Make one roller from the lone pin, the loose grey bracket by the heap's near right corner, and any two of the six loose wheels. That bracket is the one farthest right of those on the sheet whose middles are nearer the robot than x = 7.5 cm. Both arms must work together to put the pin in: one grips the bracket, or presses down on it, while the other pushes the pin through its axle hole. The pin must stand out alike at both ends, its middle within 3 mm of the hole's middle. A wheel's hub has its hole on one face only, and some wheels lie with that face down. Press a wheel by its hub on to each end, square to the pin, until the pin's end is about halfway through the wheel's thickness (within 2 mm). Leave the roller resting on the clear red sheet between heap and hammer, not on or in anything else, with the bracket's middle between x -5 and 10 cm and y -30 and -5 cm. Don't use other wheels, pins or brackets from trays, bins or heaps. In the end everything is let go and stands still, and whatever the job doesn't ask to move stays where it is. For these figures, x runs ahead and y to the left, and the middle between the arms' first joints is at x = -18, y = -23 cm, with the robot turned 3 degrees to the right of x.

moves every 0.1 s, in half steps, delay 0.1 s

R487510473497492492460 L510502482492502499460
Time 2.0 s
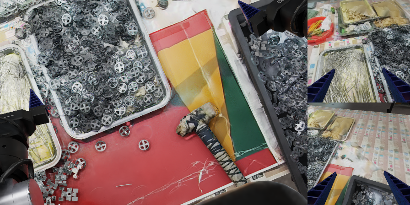C580 R550701341452560564580500560104e618671244 L422730293479557580597503523104e457696176

R474520448494484484460 L520504467484504497460
R470522442494482484460 L523502466484504497463e463490480
R470520442494482484460 L523502466486504498482e451488477
R470522437492480484460 L525506461482508501493
R468520441494482484469 L524504464483506499500
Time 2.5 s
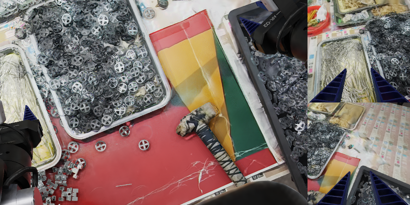C580 R545706328452569554571494570036e619669245 L426731284482567572598504520053e451694173

R470520442494482484485 L523504466484504497500
R467522439494480484495 L526504463482504497500e466490492
R469520444494482484500 L525504465484506497500e462488493
R468520441494482484500 L523504466486508498500
R466522440494480484500 L526506463484506497500
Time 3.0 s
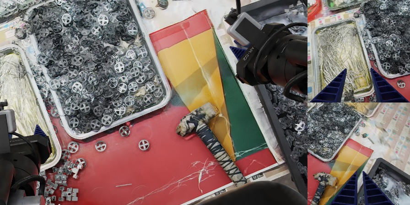C580 R537712313456579542558489581013e618668250 L432733275487578561599505515053e445692172

R468522441494480484500 L524506464484504497500
R469520444494482484500 L525506467484504497500
R466522440494480484500 L524506464482506497500
R468522443493480486500 L525506467484506497500
R468524443493482486500 L520506467483504499500
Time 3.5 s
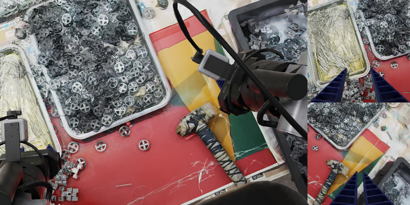C580 R530719298462588530541487590013e612671257 L437735265491587548599505510053e444692172

R468524441494482484500 L524508464483504499500e480494507
R468524441494480484500e459504541 L522508468486506498500e476492505
R467524445494480484500e457498545 L523510466484506497500
R471528445494480482500 L524512464482504497500
R470528446494482484500 L525512467484506497500
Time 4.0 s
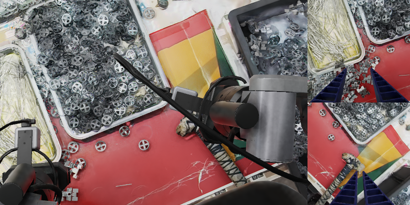C580 R523725283472594519524488596013e600674266 L443737255494594534600505506053e440691174

R473530445494482484500e444502535 L523514466484506497500e475492509
R471532445494482484500e439494542 L524516464482504497500e468488510
R472530447494480484500 L517518466481506499500
R474532448492482484500 L520520467482506497500
R474536448492482484500 L518524467483504499500
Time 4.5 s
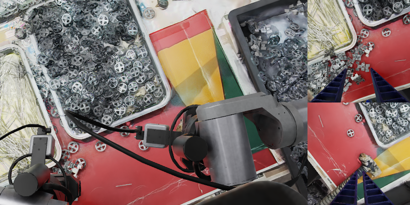C580 R516732271482598510508491599013e586676273 L448741247497598520600503501053e437690176

R476534453494482484500e435490527 L519522471484504497500e469488513
R486520472498490490500e457474536 L512514481490502498500e458480513
R488518486499492491500 L502514490493504501500
R489522480497490492500 L507518488492504499500
R489520480497490492500e463484517 L506516490492502499500e474486515
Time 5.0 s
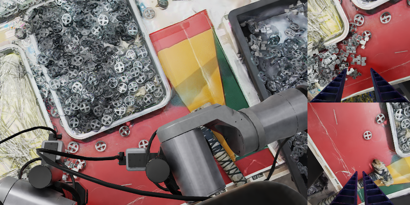C580 R511739261492600504496496600013e573675277 L451746241498600509600502498053e432688179

R490516483497494492500e466476525 L506512492492502499500e466482518
R490512492500494496500 L500510494494504500500
R495512491499496497500 L504510495
R495510491500496496500e478480517 L504508495496502500500e472484514
R495510491500496496500e472472521 L502508494e465478520
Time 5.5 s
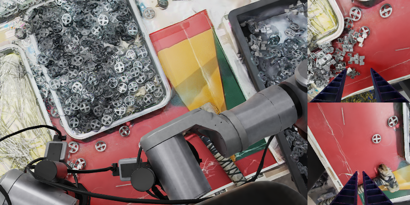C580 R509744256498600501489499599013e565673279 L452749239500600503600500497053e427685182

R495508496499494497500 L499508497497502501500
R497508492497496497500 L503508493496502500500
R496506494 L502504496e479484515
R499502497e486484512 Le478482512
Re490482513
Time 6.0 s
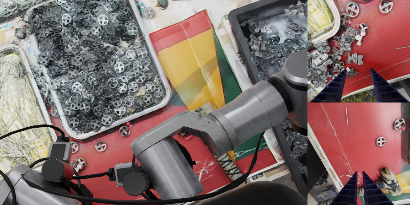C580 R507745255500600499487501599013e561670282 L453750238500600500600500496053e422682185

R500500504
hold
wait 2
L496508505
L492516510
L494520508
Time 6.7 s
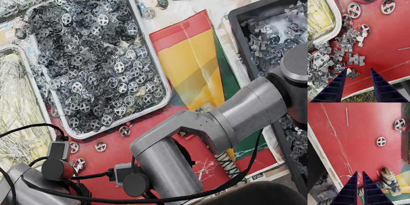C580 R507745255500600499486501599013e560668283 L452751239499600500600501495053e421681186

L498522506e484486513
L501514503e479482515
L496512500
L500516500
L500516500
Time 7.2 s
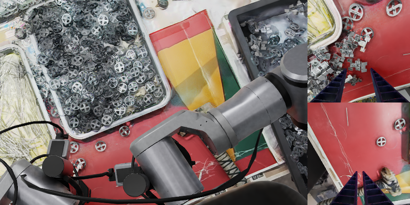C580 R507745255500600499486501599013e560668283 L451756240499600500600501495053e418679188

L503510499
L502508501e488490508
L502512501e488488508
L498514499
L501512498
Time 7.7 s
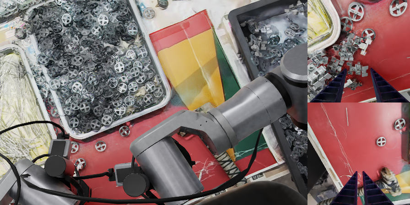C580 R507745255500600499486501599013e560668283 L451759240499600500600501495053e417678189

L500506500
hold
hold
hold
L503502499501500498460
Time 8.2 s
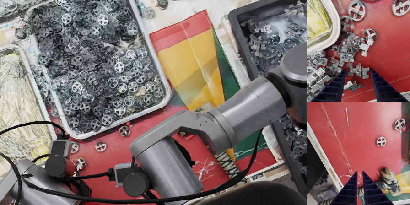C580 R507745255500600499486501599013e560668283 L451760240499600500600501495053e418678189

L503500499501500498460
L499500497500500500462
L498500499500500500463
L500500500500500500463
hold
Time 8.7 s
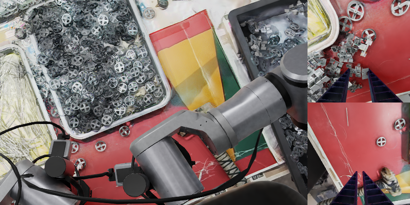C580 R507745255500600499486501599013e560667283 L451760240500600500600500495039e417678188

L499482502
L500466504501498498490
L504458517506486485490
Re491482511 L504458521510476476490
R485502494e475482509 L503462525513474473490
R474506494 L505466528513474473490
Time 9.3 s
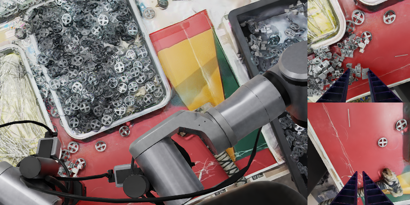C580 R507745254500600499487501599013e559666284 L452752241509600503599491504039e415675186

R467508482 L504470532512474472490
R468510484 L504470536512474472490
R468510484 L502476538511472474490
R468510484e459492494 L505480539511472474490
R467512486e457490493 L507484540512474472490
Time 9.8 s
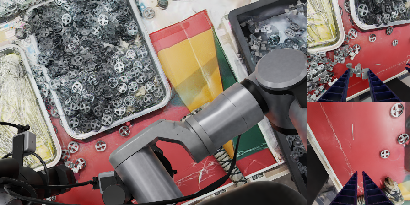C580 R499747250500600499486501599013e550667281 L454744250534592520589462526039e413673177

R468512489 L507486540512474472490
R469514485 L506490542509472473490
R469516485 L510492543510474472490
R483510493 L504496526507484483490
R486512496 L502500520505486487490
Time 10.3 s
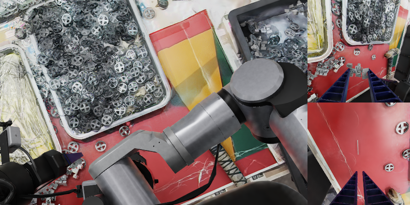C580 R491751247500600499486501599013e542667277 L457741260548579537569439539039e418676172

R483516495 L508498527507484483490
R483514493 L507502525507482483490
R492508494 L502502516504490491490
R495510496 L504502510503492493490
R497514497 L507502514504490491490
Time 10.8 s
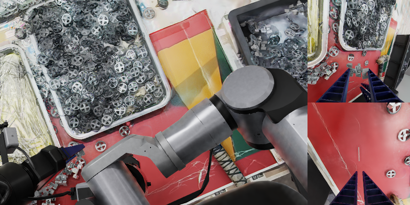C580 R488753246500600500486500599013e539668275 L459741265552572546557430543039e422679170

R497514497e490494498 L508506512504490491490
R497512497e489494500 L504506512504492491490
R496510500 L505504513504492491490
R496512498 L504504512504490491490
R496508498 L503502508502494494490
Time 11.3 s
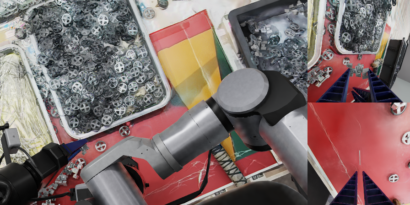C580 R487756245500600499486501599013e537668274 L461742268554566552548425545039e425681169

R499504497
hold
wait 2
R496506500
R493510501
R493512501
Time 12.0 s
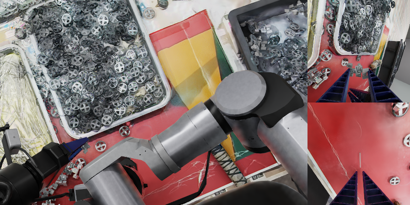C580 R486757245500600499486501599013e537668274 L461742268554564554546424545039e426682169

R496510500
R500510500
R500510500
R500508500
R500506500
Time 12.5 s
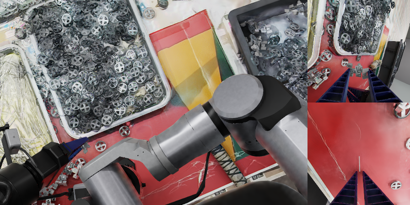C580 R485760245500600499486501599013e536669272 L461742268554564554546424545039e426682169

hold
hold
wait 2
R501502498500498500487
R501502498500498500487
hold
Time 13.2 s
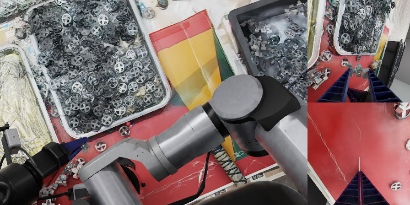C580 R485760245500600500486500599004e536669272 L461742268554564554546424545039e426682169

hold
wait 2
R513494501496504498500
R523486501492510499500
R525480502483518499500
R523480501477524499500
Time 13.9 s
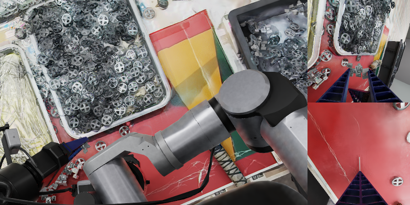C580 R488759245501600495491505599000e540669275 L461742268554564554546424545039e426682169

R523480507476528501500
R523478507475526503500
R523478507475526503500
R520480510474528504500
R519480512475528507500 L516502498
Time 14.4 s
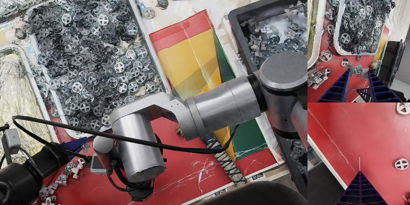C580 R495754247496596473515527595000e554669280 L461742268554564554546424545039e426682169

R517480516476526505500 L531506498
R515478515475526507500 L544506494
R514480523476528510500 L543506496
R511480524478528510500 L541506496
R504480528478528510500 L539506495
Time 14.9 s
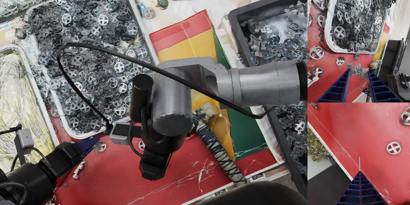C580 R499749251481587455534549580000e570669282 L468744268554565554546424545039e429684168

R491484527478528510500 L536504496
R481488525480528511500 L535504495
R476492516481526514500 L528504495
R478496510485522511500 L524504495
R482498506488518508500 L519502497
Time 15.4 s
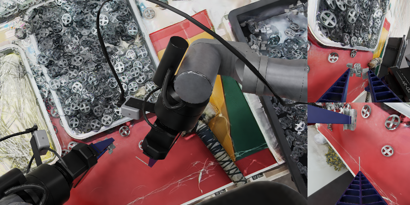C580 R495746255461575446544567560000e579671279 L475745268554565554546424545039e433686168

R487498505493510506500 L514500497
R488498502494508504500 L510500496
R485496500493510506500 L510500496
R486498498492510508500 L510502496
R486498498492510508500 L510502498
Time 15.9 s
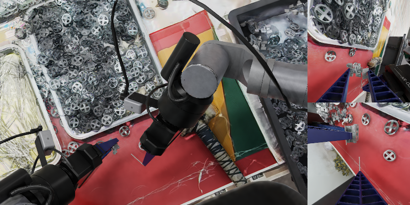C580 R492746256452569446546572552000e581674277 L477746268554565554546424545039e434686167

R485498500492512508500 L510502498
R491498501496506505500 L508500497
L506500496
R497496501 L503500497
R497496501 L503500497
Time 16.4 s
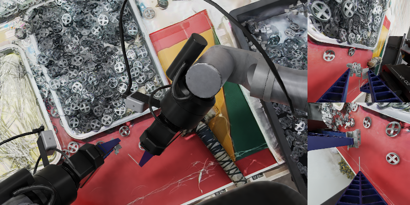C580 R490746256446565446546576546000e582676274 L478746268554565554546424545039e434687167

R497496503 L503500497
R497496501 L503500497
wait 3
R493500506
R490500509
R489500511501500503500
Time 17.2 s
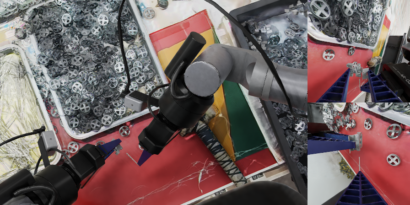C580 R489745256446564446545577546000e581676275 L479746267554564554546424545039e434687167

R490500509
R493500506
R496500505
R495500507
R495500507
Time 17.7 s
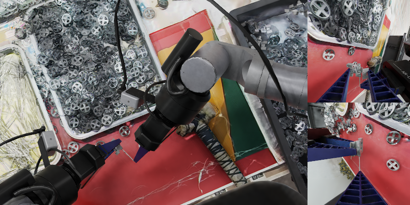C580 R487745258445564446545577546000e579676275 L479746267554564554546424545039e434686167

R495500507
R496500505
hold
hold
hold
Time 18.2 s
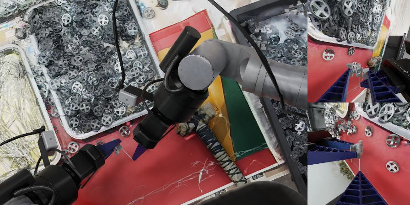C580 R487745259445564446545577546000e578676276 L479746267554564554546423545039e434686167

R492500508
R486500513
R484500517
R487502514
R490500513
R495500507
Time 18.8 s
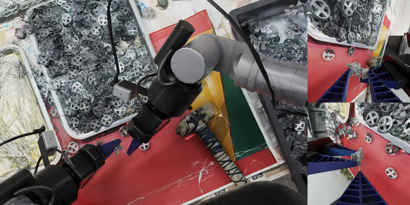C580 R483745262445564446544577546000e574675276 L479746267554564554546423545039e434686167

R495500507
R492500510
R491500511
R492500510
R495500507
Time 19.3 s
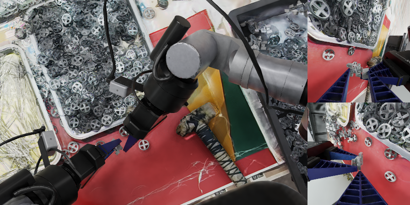C580 R482745264445564446544577546000e571675277 L479746267554564554546423545039e434686167

hold
hold
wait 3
L500500500500500500523
L500500500500500500523
L500500500500500500519
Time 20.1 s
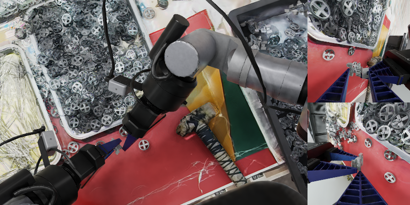C580 R481745265445564446544577546000e570675277 L479746267554564554546424545049e434686167

R504502495
R504502495
R503502497
R503502497
L492490492
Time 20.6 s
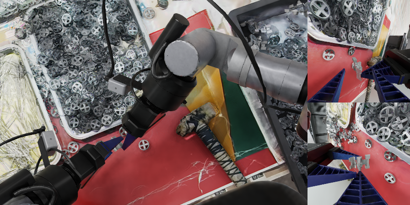C580 R481745265445564446544577546000e570675277 L479746267554564554546424545060e434686167

L483478484
R524486510510498491500 L476472485496500505500
R548472520519496482500 L479474489494502508500
R534470517516494487500 L486480496499504508500
R536470513516494487500 L495490513491508516500
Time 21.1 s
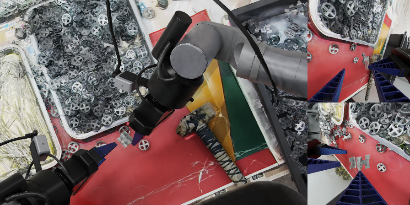C580 R487742267451572451550569552000e576671280 L475741264553568551549426547060e431684166

R549466516519494482500 L501498524484510523500
R536470513515494489500 L506492526492510518500
R537472511515494489500 L510504522490510518473
R553470514519494482500 L512516522484512523473
R536472513516494487500 L513508521490510518485
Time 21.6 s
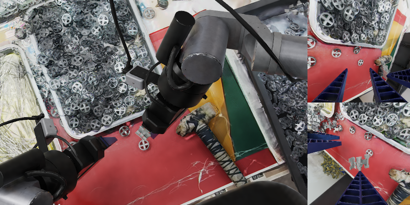C580 R499735271464585461557553563000e582662285 L475743268543582538565443551042e428685179

R537472509516494487500 L512510518490508520500
R554468512520494483500 L512520518483510525500
R539474510515494489500 L514510519489510517500
R538474507515494489500 L508514516488508519500
R554468512522494483500 L508522516483510525500
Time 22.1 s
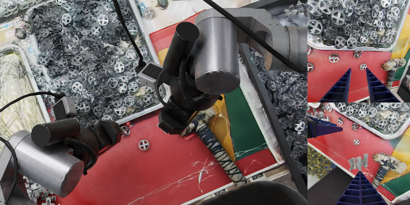C580 R510729274477593473560536572000e586654289 L478746272530592524578462550034e431687198

R537472509518494488500e509484504 L513512516489510517500
R536476507515494489500e507488503 L508516512489508517500
R541474506516496487500 L506522511487508521500
R540474508516494487500 L510516513488508519500
R522486505509496495500 L501510507493504512500
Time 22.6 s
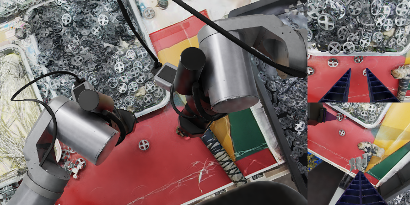C580 R522722276491599488560516579000e589648290 L481751274514598510587483546034e437685214

R518488503508498497500 L502508505494504508500e499482532
R520486504509498493500 L501510503494504510500e498480536
R520486504509498493500 L499510508495504511500
R516490504506498496500 L502508505495502507500
R514492502506498496500 L501506503497502507500
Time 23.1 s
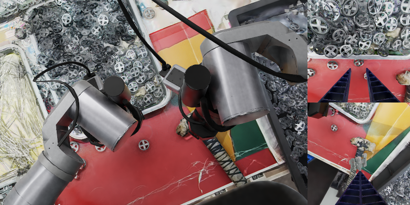C580 R527719277496600494559507580000e590645291 L482754275506600504590492544034e440682222

R510492502505498498500e500476506 L501504503497502507500e498482525
R510492502503498497500e500472506 L503504503496502505500e495478526
R512492503504498495500 L497504507498502506500
R511492500506498496500 L498506504498502506500
R506496502 L501504503
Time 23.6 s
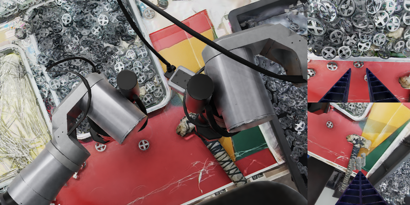C580 R531717278500600499558501582000e590641292 L482755276501600500591499542034e441679227

Le494488510
Re501488503 Le492488510
Re501488503 L496498505
hold
hold
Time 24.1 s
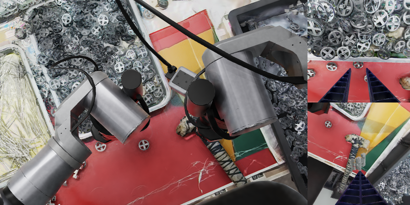C580 R531717278500600500557500582000e590639292 L482756276500600500591500541034e441678229

hold
L500508500
L498516499
L500516496
L502514496
L503514499e498494506
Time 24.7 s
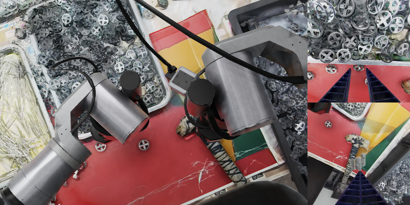C580 R531717278500600500557500582000e590639292 L482758276500600500591500542034e441678228

L501514498e495492507
L496512498
L499510497
L501510498
L501506498
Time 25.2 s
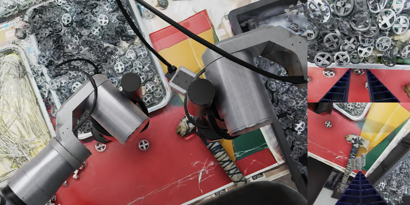C580 R531717278500600500557500582000e590639292 L482760276500600500591500542034e441677229

L501506498
L502506496
L502506496
L502506496
L502506496
L502506496
L502506496
L502506496
L502506496
L502506496
L502506496
L502506496
L501502498
L501498498
L501498498500500500467
L501498498500500500467
L501500498500500500477
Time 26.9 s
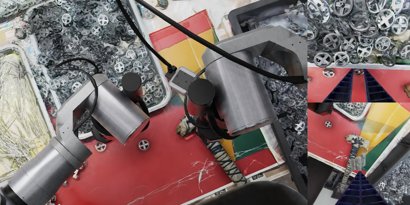C580 R531717278500600500557500582000e590639292 L482760276500600500591500542024e441677229

L501500498500500500477
L501500498500500500477
L500494494
L503488488
L502478490501502492490
Re501486503 L501468492503502484490
Re501484503 L497462497505500474490
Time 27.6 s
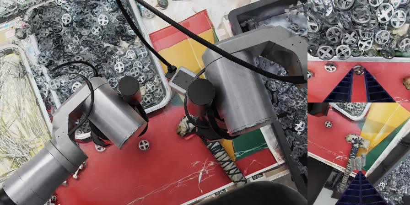C580 R531717278500600500557500582000e590639292 L483758274502600500591498542024e439677228

L502462496506500466490
L496462494507498464490
L499462493507498462490
L496462494507498462490
L494464493508498464490
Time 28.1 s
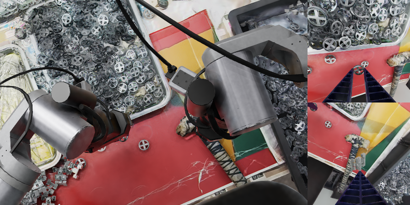C580 R531717278500600500557500582000e590637292 L482748272531595505586470541024e425677216

R475498487500490500500 L494464493508498464490
R449498476500478500500 L495464491507500464490
R438500472499472502500 L492464492506498466490
R443500476500472500500 L489466491506496466490
R447500478500474500500 L489466489507498464490
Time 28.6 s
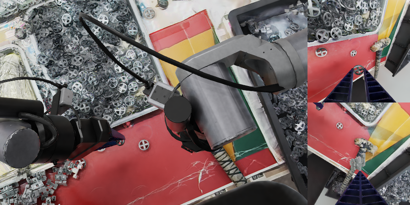C580 R522717273500600500545500590000e578640295 L481737269563577510569438537024e418676203

R447500478500474500500e432492506 L489468491504498465490
R450500479500472500500e435486505 L489468489504496465490
R452500480502472501500 L489468489506496466490
R454500481500474500500 L491470485504498465490
R458500482500472500500 L493468486505498463490
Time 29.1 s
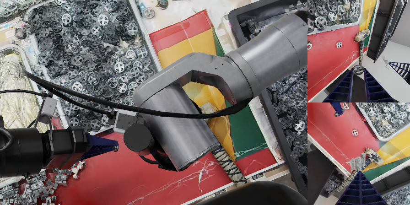C580 R509717267500600499521501598000e562639296 L480728265585551514545417533024e418678195

R461500484500474500500 L495468485505498463490
R465500485501474498500 L497470486504498465490
R480500491503484499500e468482498 L497482492502498479490
R485500494502486501500e478480500 L500486494503498482490
R485500494500484500500 L508478492505498478490
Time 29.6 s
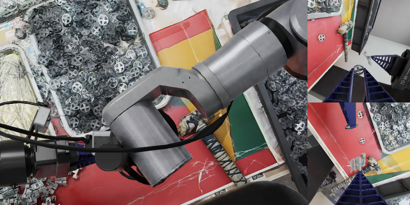C580 R500717264500600500501500600000e552638294 L479721261595526516520407529024e422682194

R482500490500484500500 L506482492502498479490
R490500494500490500500 L502490496501500487490
R494500498500492500500 L506496500502500490490
R494500498500490500500 L512492503504498486490
R493500495500490500500 L513494501502498486490
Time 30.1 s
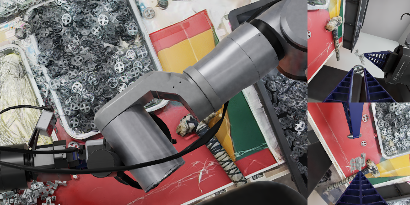C580 R498717263500600500491500600000e549637294 L481718260598511516507404527024e425684194

R493500495500490500500 L510496502502500486490
R493500497500490500500 L512494503502500486490
R494500498500492500500e492488499 L509494504502498490490e500498511
Re496488500 L504498502e494496504
hold
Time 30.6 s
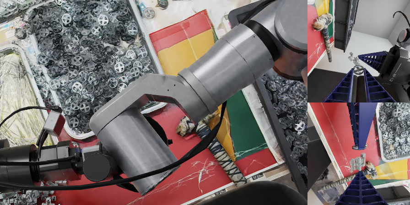C580 R496717262500600500484500599000e547636293 L484716260598500517496403525024e428685197

hold
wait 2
L508502501
L514504502
L516502503
L516502503
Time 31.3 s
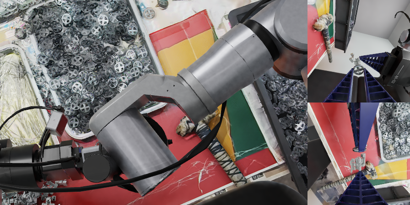C580 R496717262500600500483500599000e547635293 L485717260598500517496403525024e428686197

L511500500
L511500500
L513500501
L509500499e493496501
L507500499e492494503
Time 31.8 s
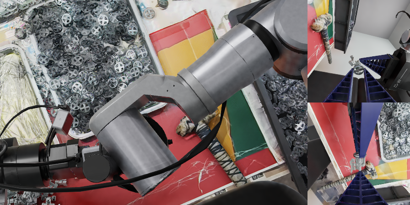C580 R497717262500600500483500599000e547635293 L488717261598500518496403525024e429686196

L508500501
L506500500
hold
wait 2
R498500499500500500514
R498500499500500500512
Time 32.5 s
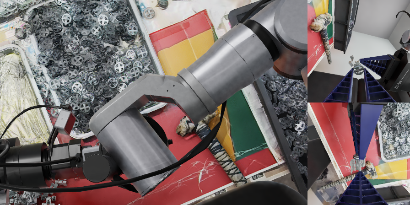C580 R497717262500600500483500599000e547635293 L489717261598500518496403525024e428686196

R498500499500500500508
hold
hold
hold
R521512507500500500522 L474498489
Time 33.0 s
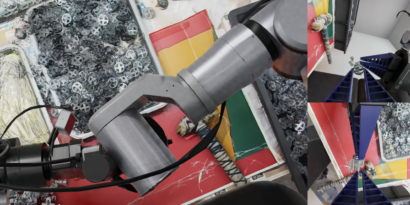C580 R497717262501600500483500599011e547636293 L489717261598500517496403525024e428685196

R542524513500500500522 L447498476
R554528516500500496512 L437502476
R530542512 L437502476
R507558514500500494500 L431502473
R504558512501500492500 L436502477
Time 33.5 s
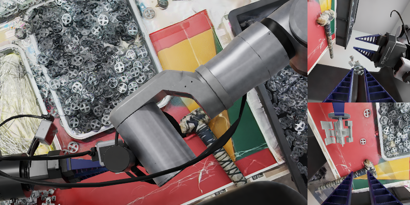C580 R502722265500600500483500598032e553638295 L479717255599500516496403525024e424683195

R494556510500502494500 L438500478
R485560509500502494500 L432500476
R488556508500502494500 L436502477e473474517
R489556506500500494500e478542480 L437500480e475474522
R487556505500500494500e477544477 L438504472
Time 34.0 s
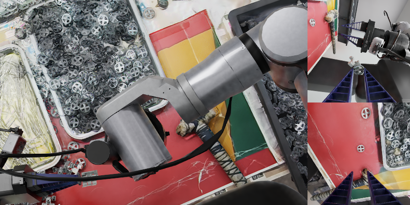C580 R497738268504600501482500598032e547646291 L462717248599499517495403525024e419678197

R490550502500502494500 L444502479
R497532503 L462506482
R500528500 L481508488496504505490
R500530500500500496500 L493504495
R503530499 L494500500
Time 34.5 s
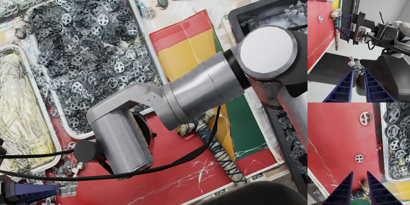C580 R493747268506600501482500598032e542653286 L454717244599500517496403525024e414672203

R502524501 L494500500
R504520500 L494500500
R504516500502502496500 L494500500
R504516500 L496500500
R504516500
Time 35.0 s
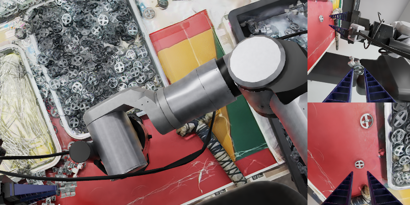C580 R492752268507600501483500599032e539656284 L453717244599501517496403525024e414671204

R506516500
R507512499
R507508499
R509504499
R508504501
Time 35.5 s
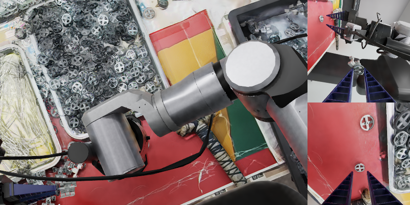C580 R491754268507600501483500599032e538657283 L453717244599501517496403525024e414671204

R508504501
R508504501
R506502500
R504500500
hold
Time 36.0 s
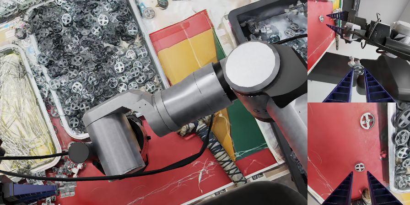C580 R492755268508600501483500599032e538657283 L453717244599501517496403525024e414671205

hold
hold
R502510501
R504518502
R502516501
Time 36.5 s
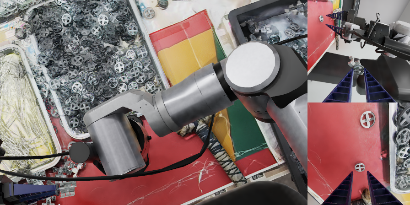C580 R492756268508600501483500599032e539658283 L453717244599501517496403525024e414671205

R500512500
R498512499
R500514500
R498512499
R498510499
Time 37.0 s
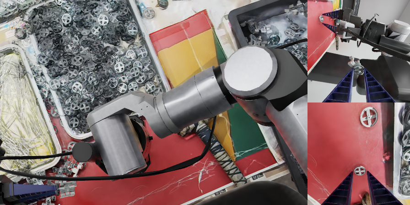C580 R493759268508600501483500599032e539659282 L453717244599501517496403525024e414671205

R498508499
R498506499
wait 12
R498500499
R498498499
R498498499500500500468
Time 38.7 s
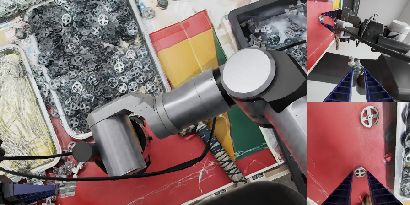C580 R493760268508600501483500599032e538660281 L453717244599501517496403525024e414671205

R499498502501500498468
R499500502500500500476
R497500501500498500477
R498498499500498500477
R502484501495502507490
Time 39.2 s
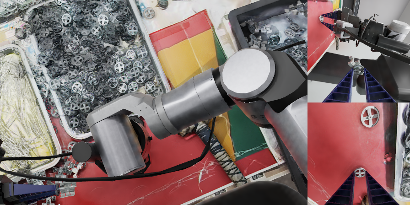C580 R493760268509600501483500599024e540660282 L453717244599501517496403525024e414671205

R506468500492506514490
R508462501487510525490
R507462494482510532490
R511464494480512533490
R509462493480512533490
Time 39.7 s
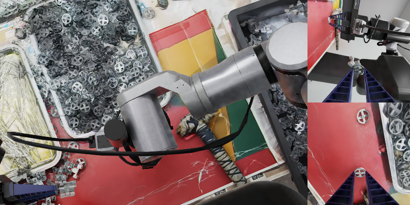C580 R495752268490599491490508599024e556656289 L453717244599501517496403525024e414671205

R511462494482512533490
R511462494482512533490
R514464493480512533490
R513464495480512533490e601498475
R515464495482514532490e596498469
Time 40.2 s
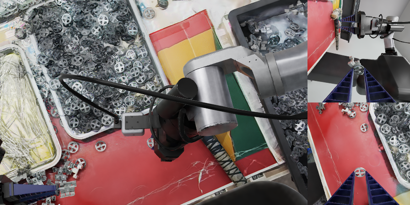C580 R498743267459588477496523597024e583653289 L453717244599501517496403525024e414671205

R514464497482514532490
R515464495482512533490
R518466499482514532490
R518468499481514529490 L527500513
R515468500481514529490 L555500525
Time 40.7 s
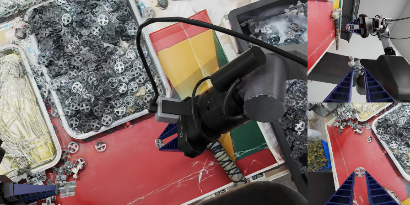C580 R501733266432567470497539592024e604651281 L454717245599501517497403526024e413671204

R513484505490512518490 L547494518
R514484504490510518490 L545494517e503508484
R512470498484510528490 L556498526e506512485
R514484504489510517490 L545494521
R510482502489512517490e524540437 L544496519
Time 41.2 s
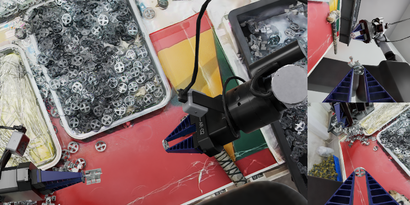C580 R505726265417547469495550587024e615656268 L466717250599501517497403525024e412671201

R508468497486512529490e524558412 L556500526
R511482500488510519490 L547496518
R503484503489510515490 L541498515
R496476498489510521490e488566415 L546500519
R499482497490510520490e483564412 L549498518e515518500
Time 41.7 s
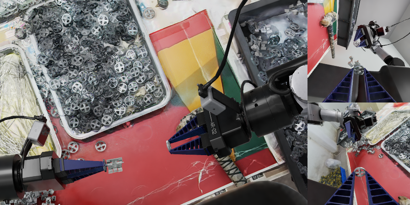C580 R505720263408527471491558581024e618666253 L477717256598501517497403525024e413672201

R500490504494508510490 L527498509e512514498
R496496505494506508490 L520496510
R491498501494504510490 L521498511
R489498500494506510490e471536460 L524498510
R492500503497506507490e474530463 L520500509
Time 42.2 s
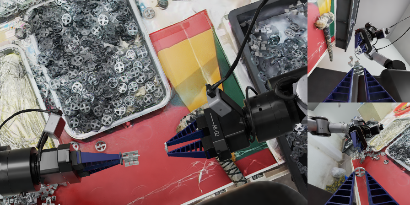C580 R504718263405515474489562578024e613677240 L484717259599501517496403525024e416674202

R495500502498504506490 L517500505
R495500502498504506490 L516500504
R496498500498502506490e474522474 L516500504
R496500500496502505490e471524471 L516500504
R494498504496504505490 L516498504
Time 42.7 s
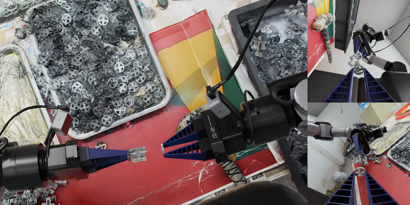C580 R502717262403509476487564576024e608683233 L488717261599501517496403525024e417675203

L510498502
L504500500
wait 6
R494500500
R487500499
R484500497e474516485
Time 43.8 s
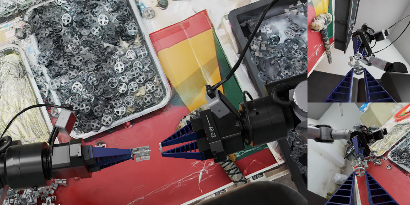C580 R501717263403507477487564575024e605684231 L489717261599501517496403525024e417675203

R484500497e469520481
R491496501
R491498501
R488500497
R486498496e478512486
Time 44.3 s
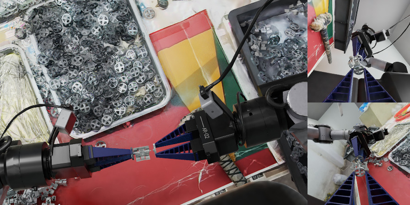C580 R498717262403507477487565575024e601687229 L489717261599501517496403525024e417675203

R488498497e474514485
R493496501
hold
hold
hold
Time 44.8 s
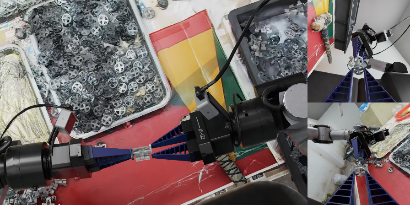C580 R497717262403507477487565575024e598689227 L489717261599501517497403525024e417675203

L502498501501500498514
L502498501501500498513
L502498501500500500511
hold
hold
hold
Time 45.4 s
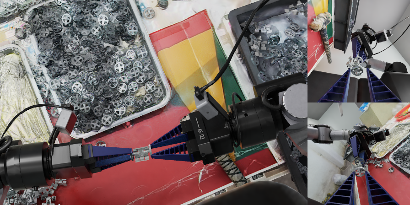C580 R496717262403507477487564575024e597689227 L490717261599500516496403525036e417675203

hold
L476496496
L454492491
R486520498515502495490 L440490494
R472540495529504488490e479508474 L442488493
R466544488531504487490e477508467 L442488493
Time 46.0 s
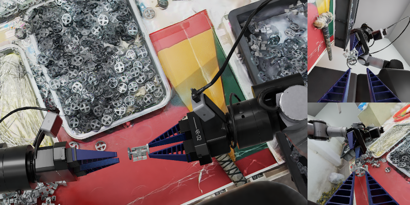C580 R494720262403512479490559580024e597689226 L481715259599500516496403526036e415673202

R467542491533504488490 L444488494
R470546489533504488490 L466492499
R472546488531504487490 L488498502
R476550485531504487490
R478552484533502488490e557472572
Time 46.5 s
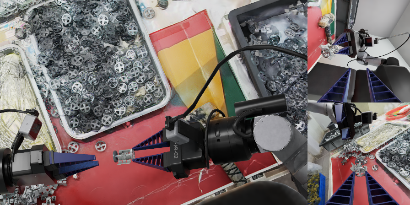C580 R486733261405530491501532595024e596689222 L472713258599501516496403526036e413671202

R482554481533500488490e528484547
R486556481532500485490
R492556484524502489490
R495548485518502493490e493504497
R499542491512502492490e498500510
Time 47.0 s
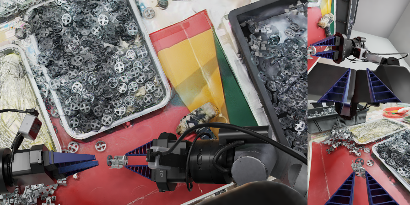C580 R482746258409541503505504600024e601687229 L472713258599501516496403526036e413671202

R500528485506500496490
R501522483
R501520481e503496523
R502514490e507494531
R502510490
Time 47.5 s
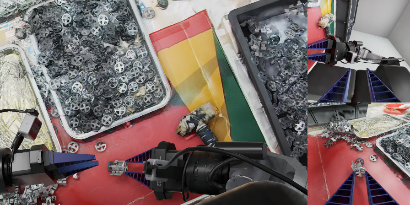C580 R482752255410542505506500600024e600687231 L472713258599501516496403525036e413671202

R503510488
R502510486
R502510486e502498516
R501510487e502496520
R502508490
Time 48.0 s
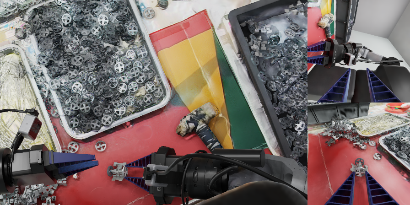C580 R481753252410542505506500600024e601687234 L472713258599501516496403525036e413671202

R502506494
R503506499
R503506499
R503504499
hold
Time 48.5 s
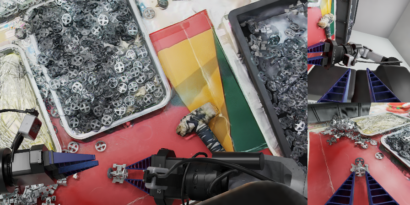C580 R482754251410543505505500600024e601687235 L472713258599501517496403525036e413671202

hold
R503502499500500500514
R502502501500500500513
R502502501500500500510
hold
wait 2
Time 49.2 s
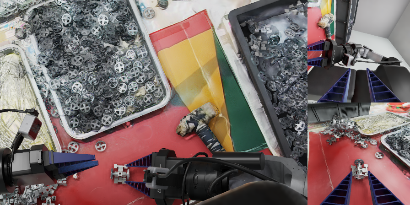C580 R482755251410543505505500600035e602686235 L472713258599501517496403525036e413671202

R525480497500500500515
R549460497500500500515
R552444496500500500508
R543436496
R533428499e547462481
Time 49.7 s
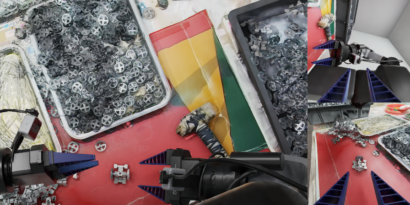C580 R491747251410543505505499600049e610681232 L472713258599501517496403525036e413671202

R529426499e543462481
R513452499
R503484499
hold
hold
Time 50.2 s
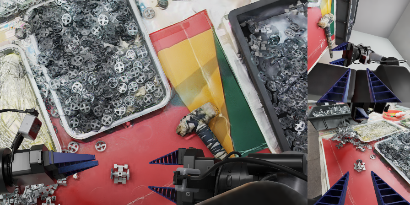C580 R495736250410543505505499600049e617675229 L472713258599501517496403525036e413671202

hold
hold
hold
hold
hold
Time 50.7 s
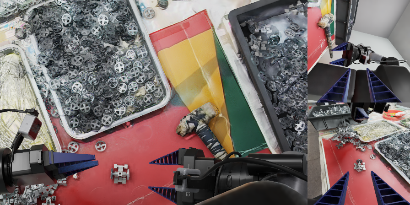C580 R495736250410543505505499600049e617675229 L472713258599501517496403525036e413671202

hold
hold
hold
hold
hold
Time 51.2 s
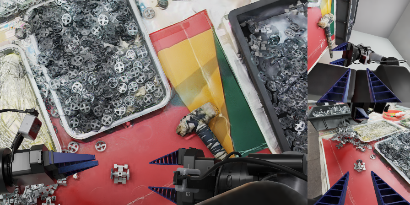C580 R495736250410543505505500600049e617675229 L472713258599501517496403525036e413671202

done
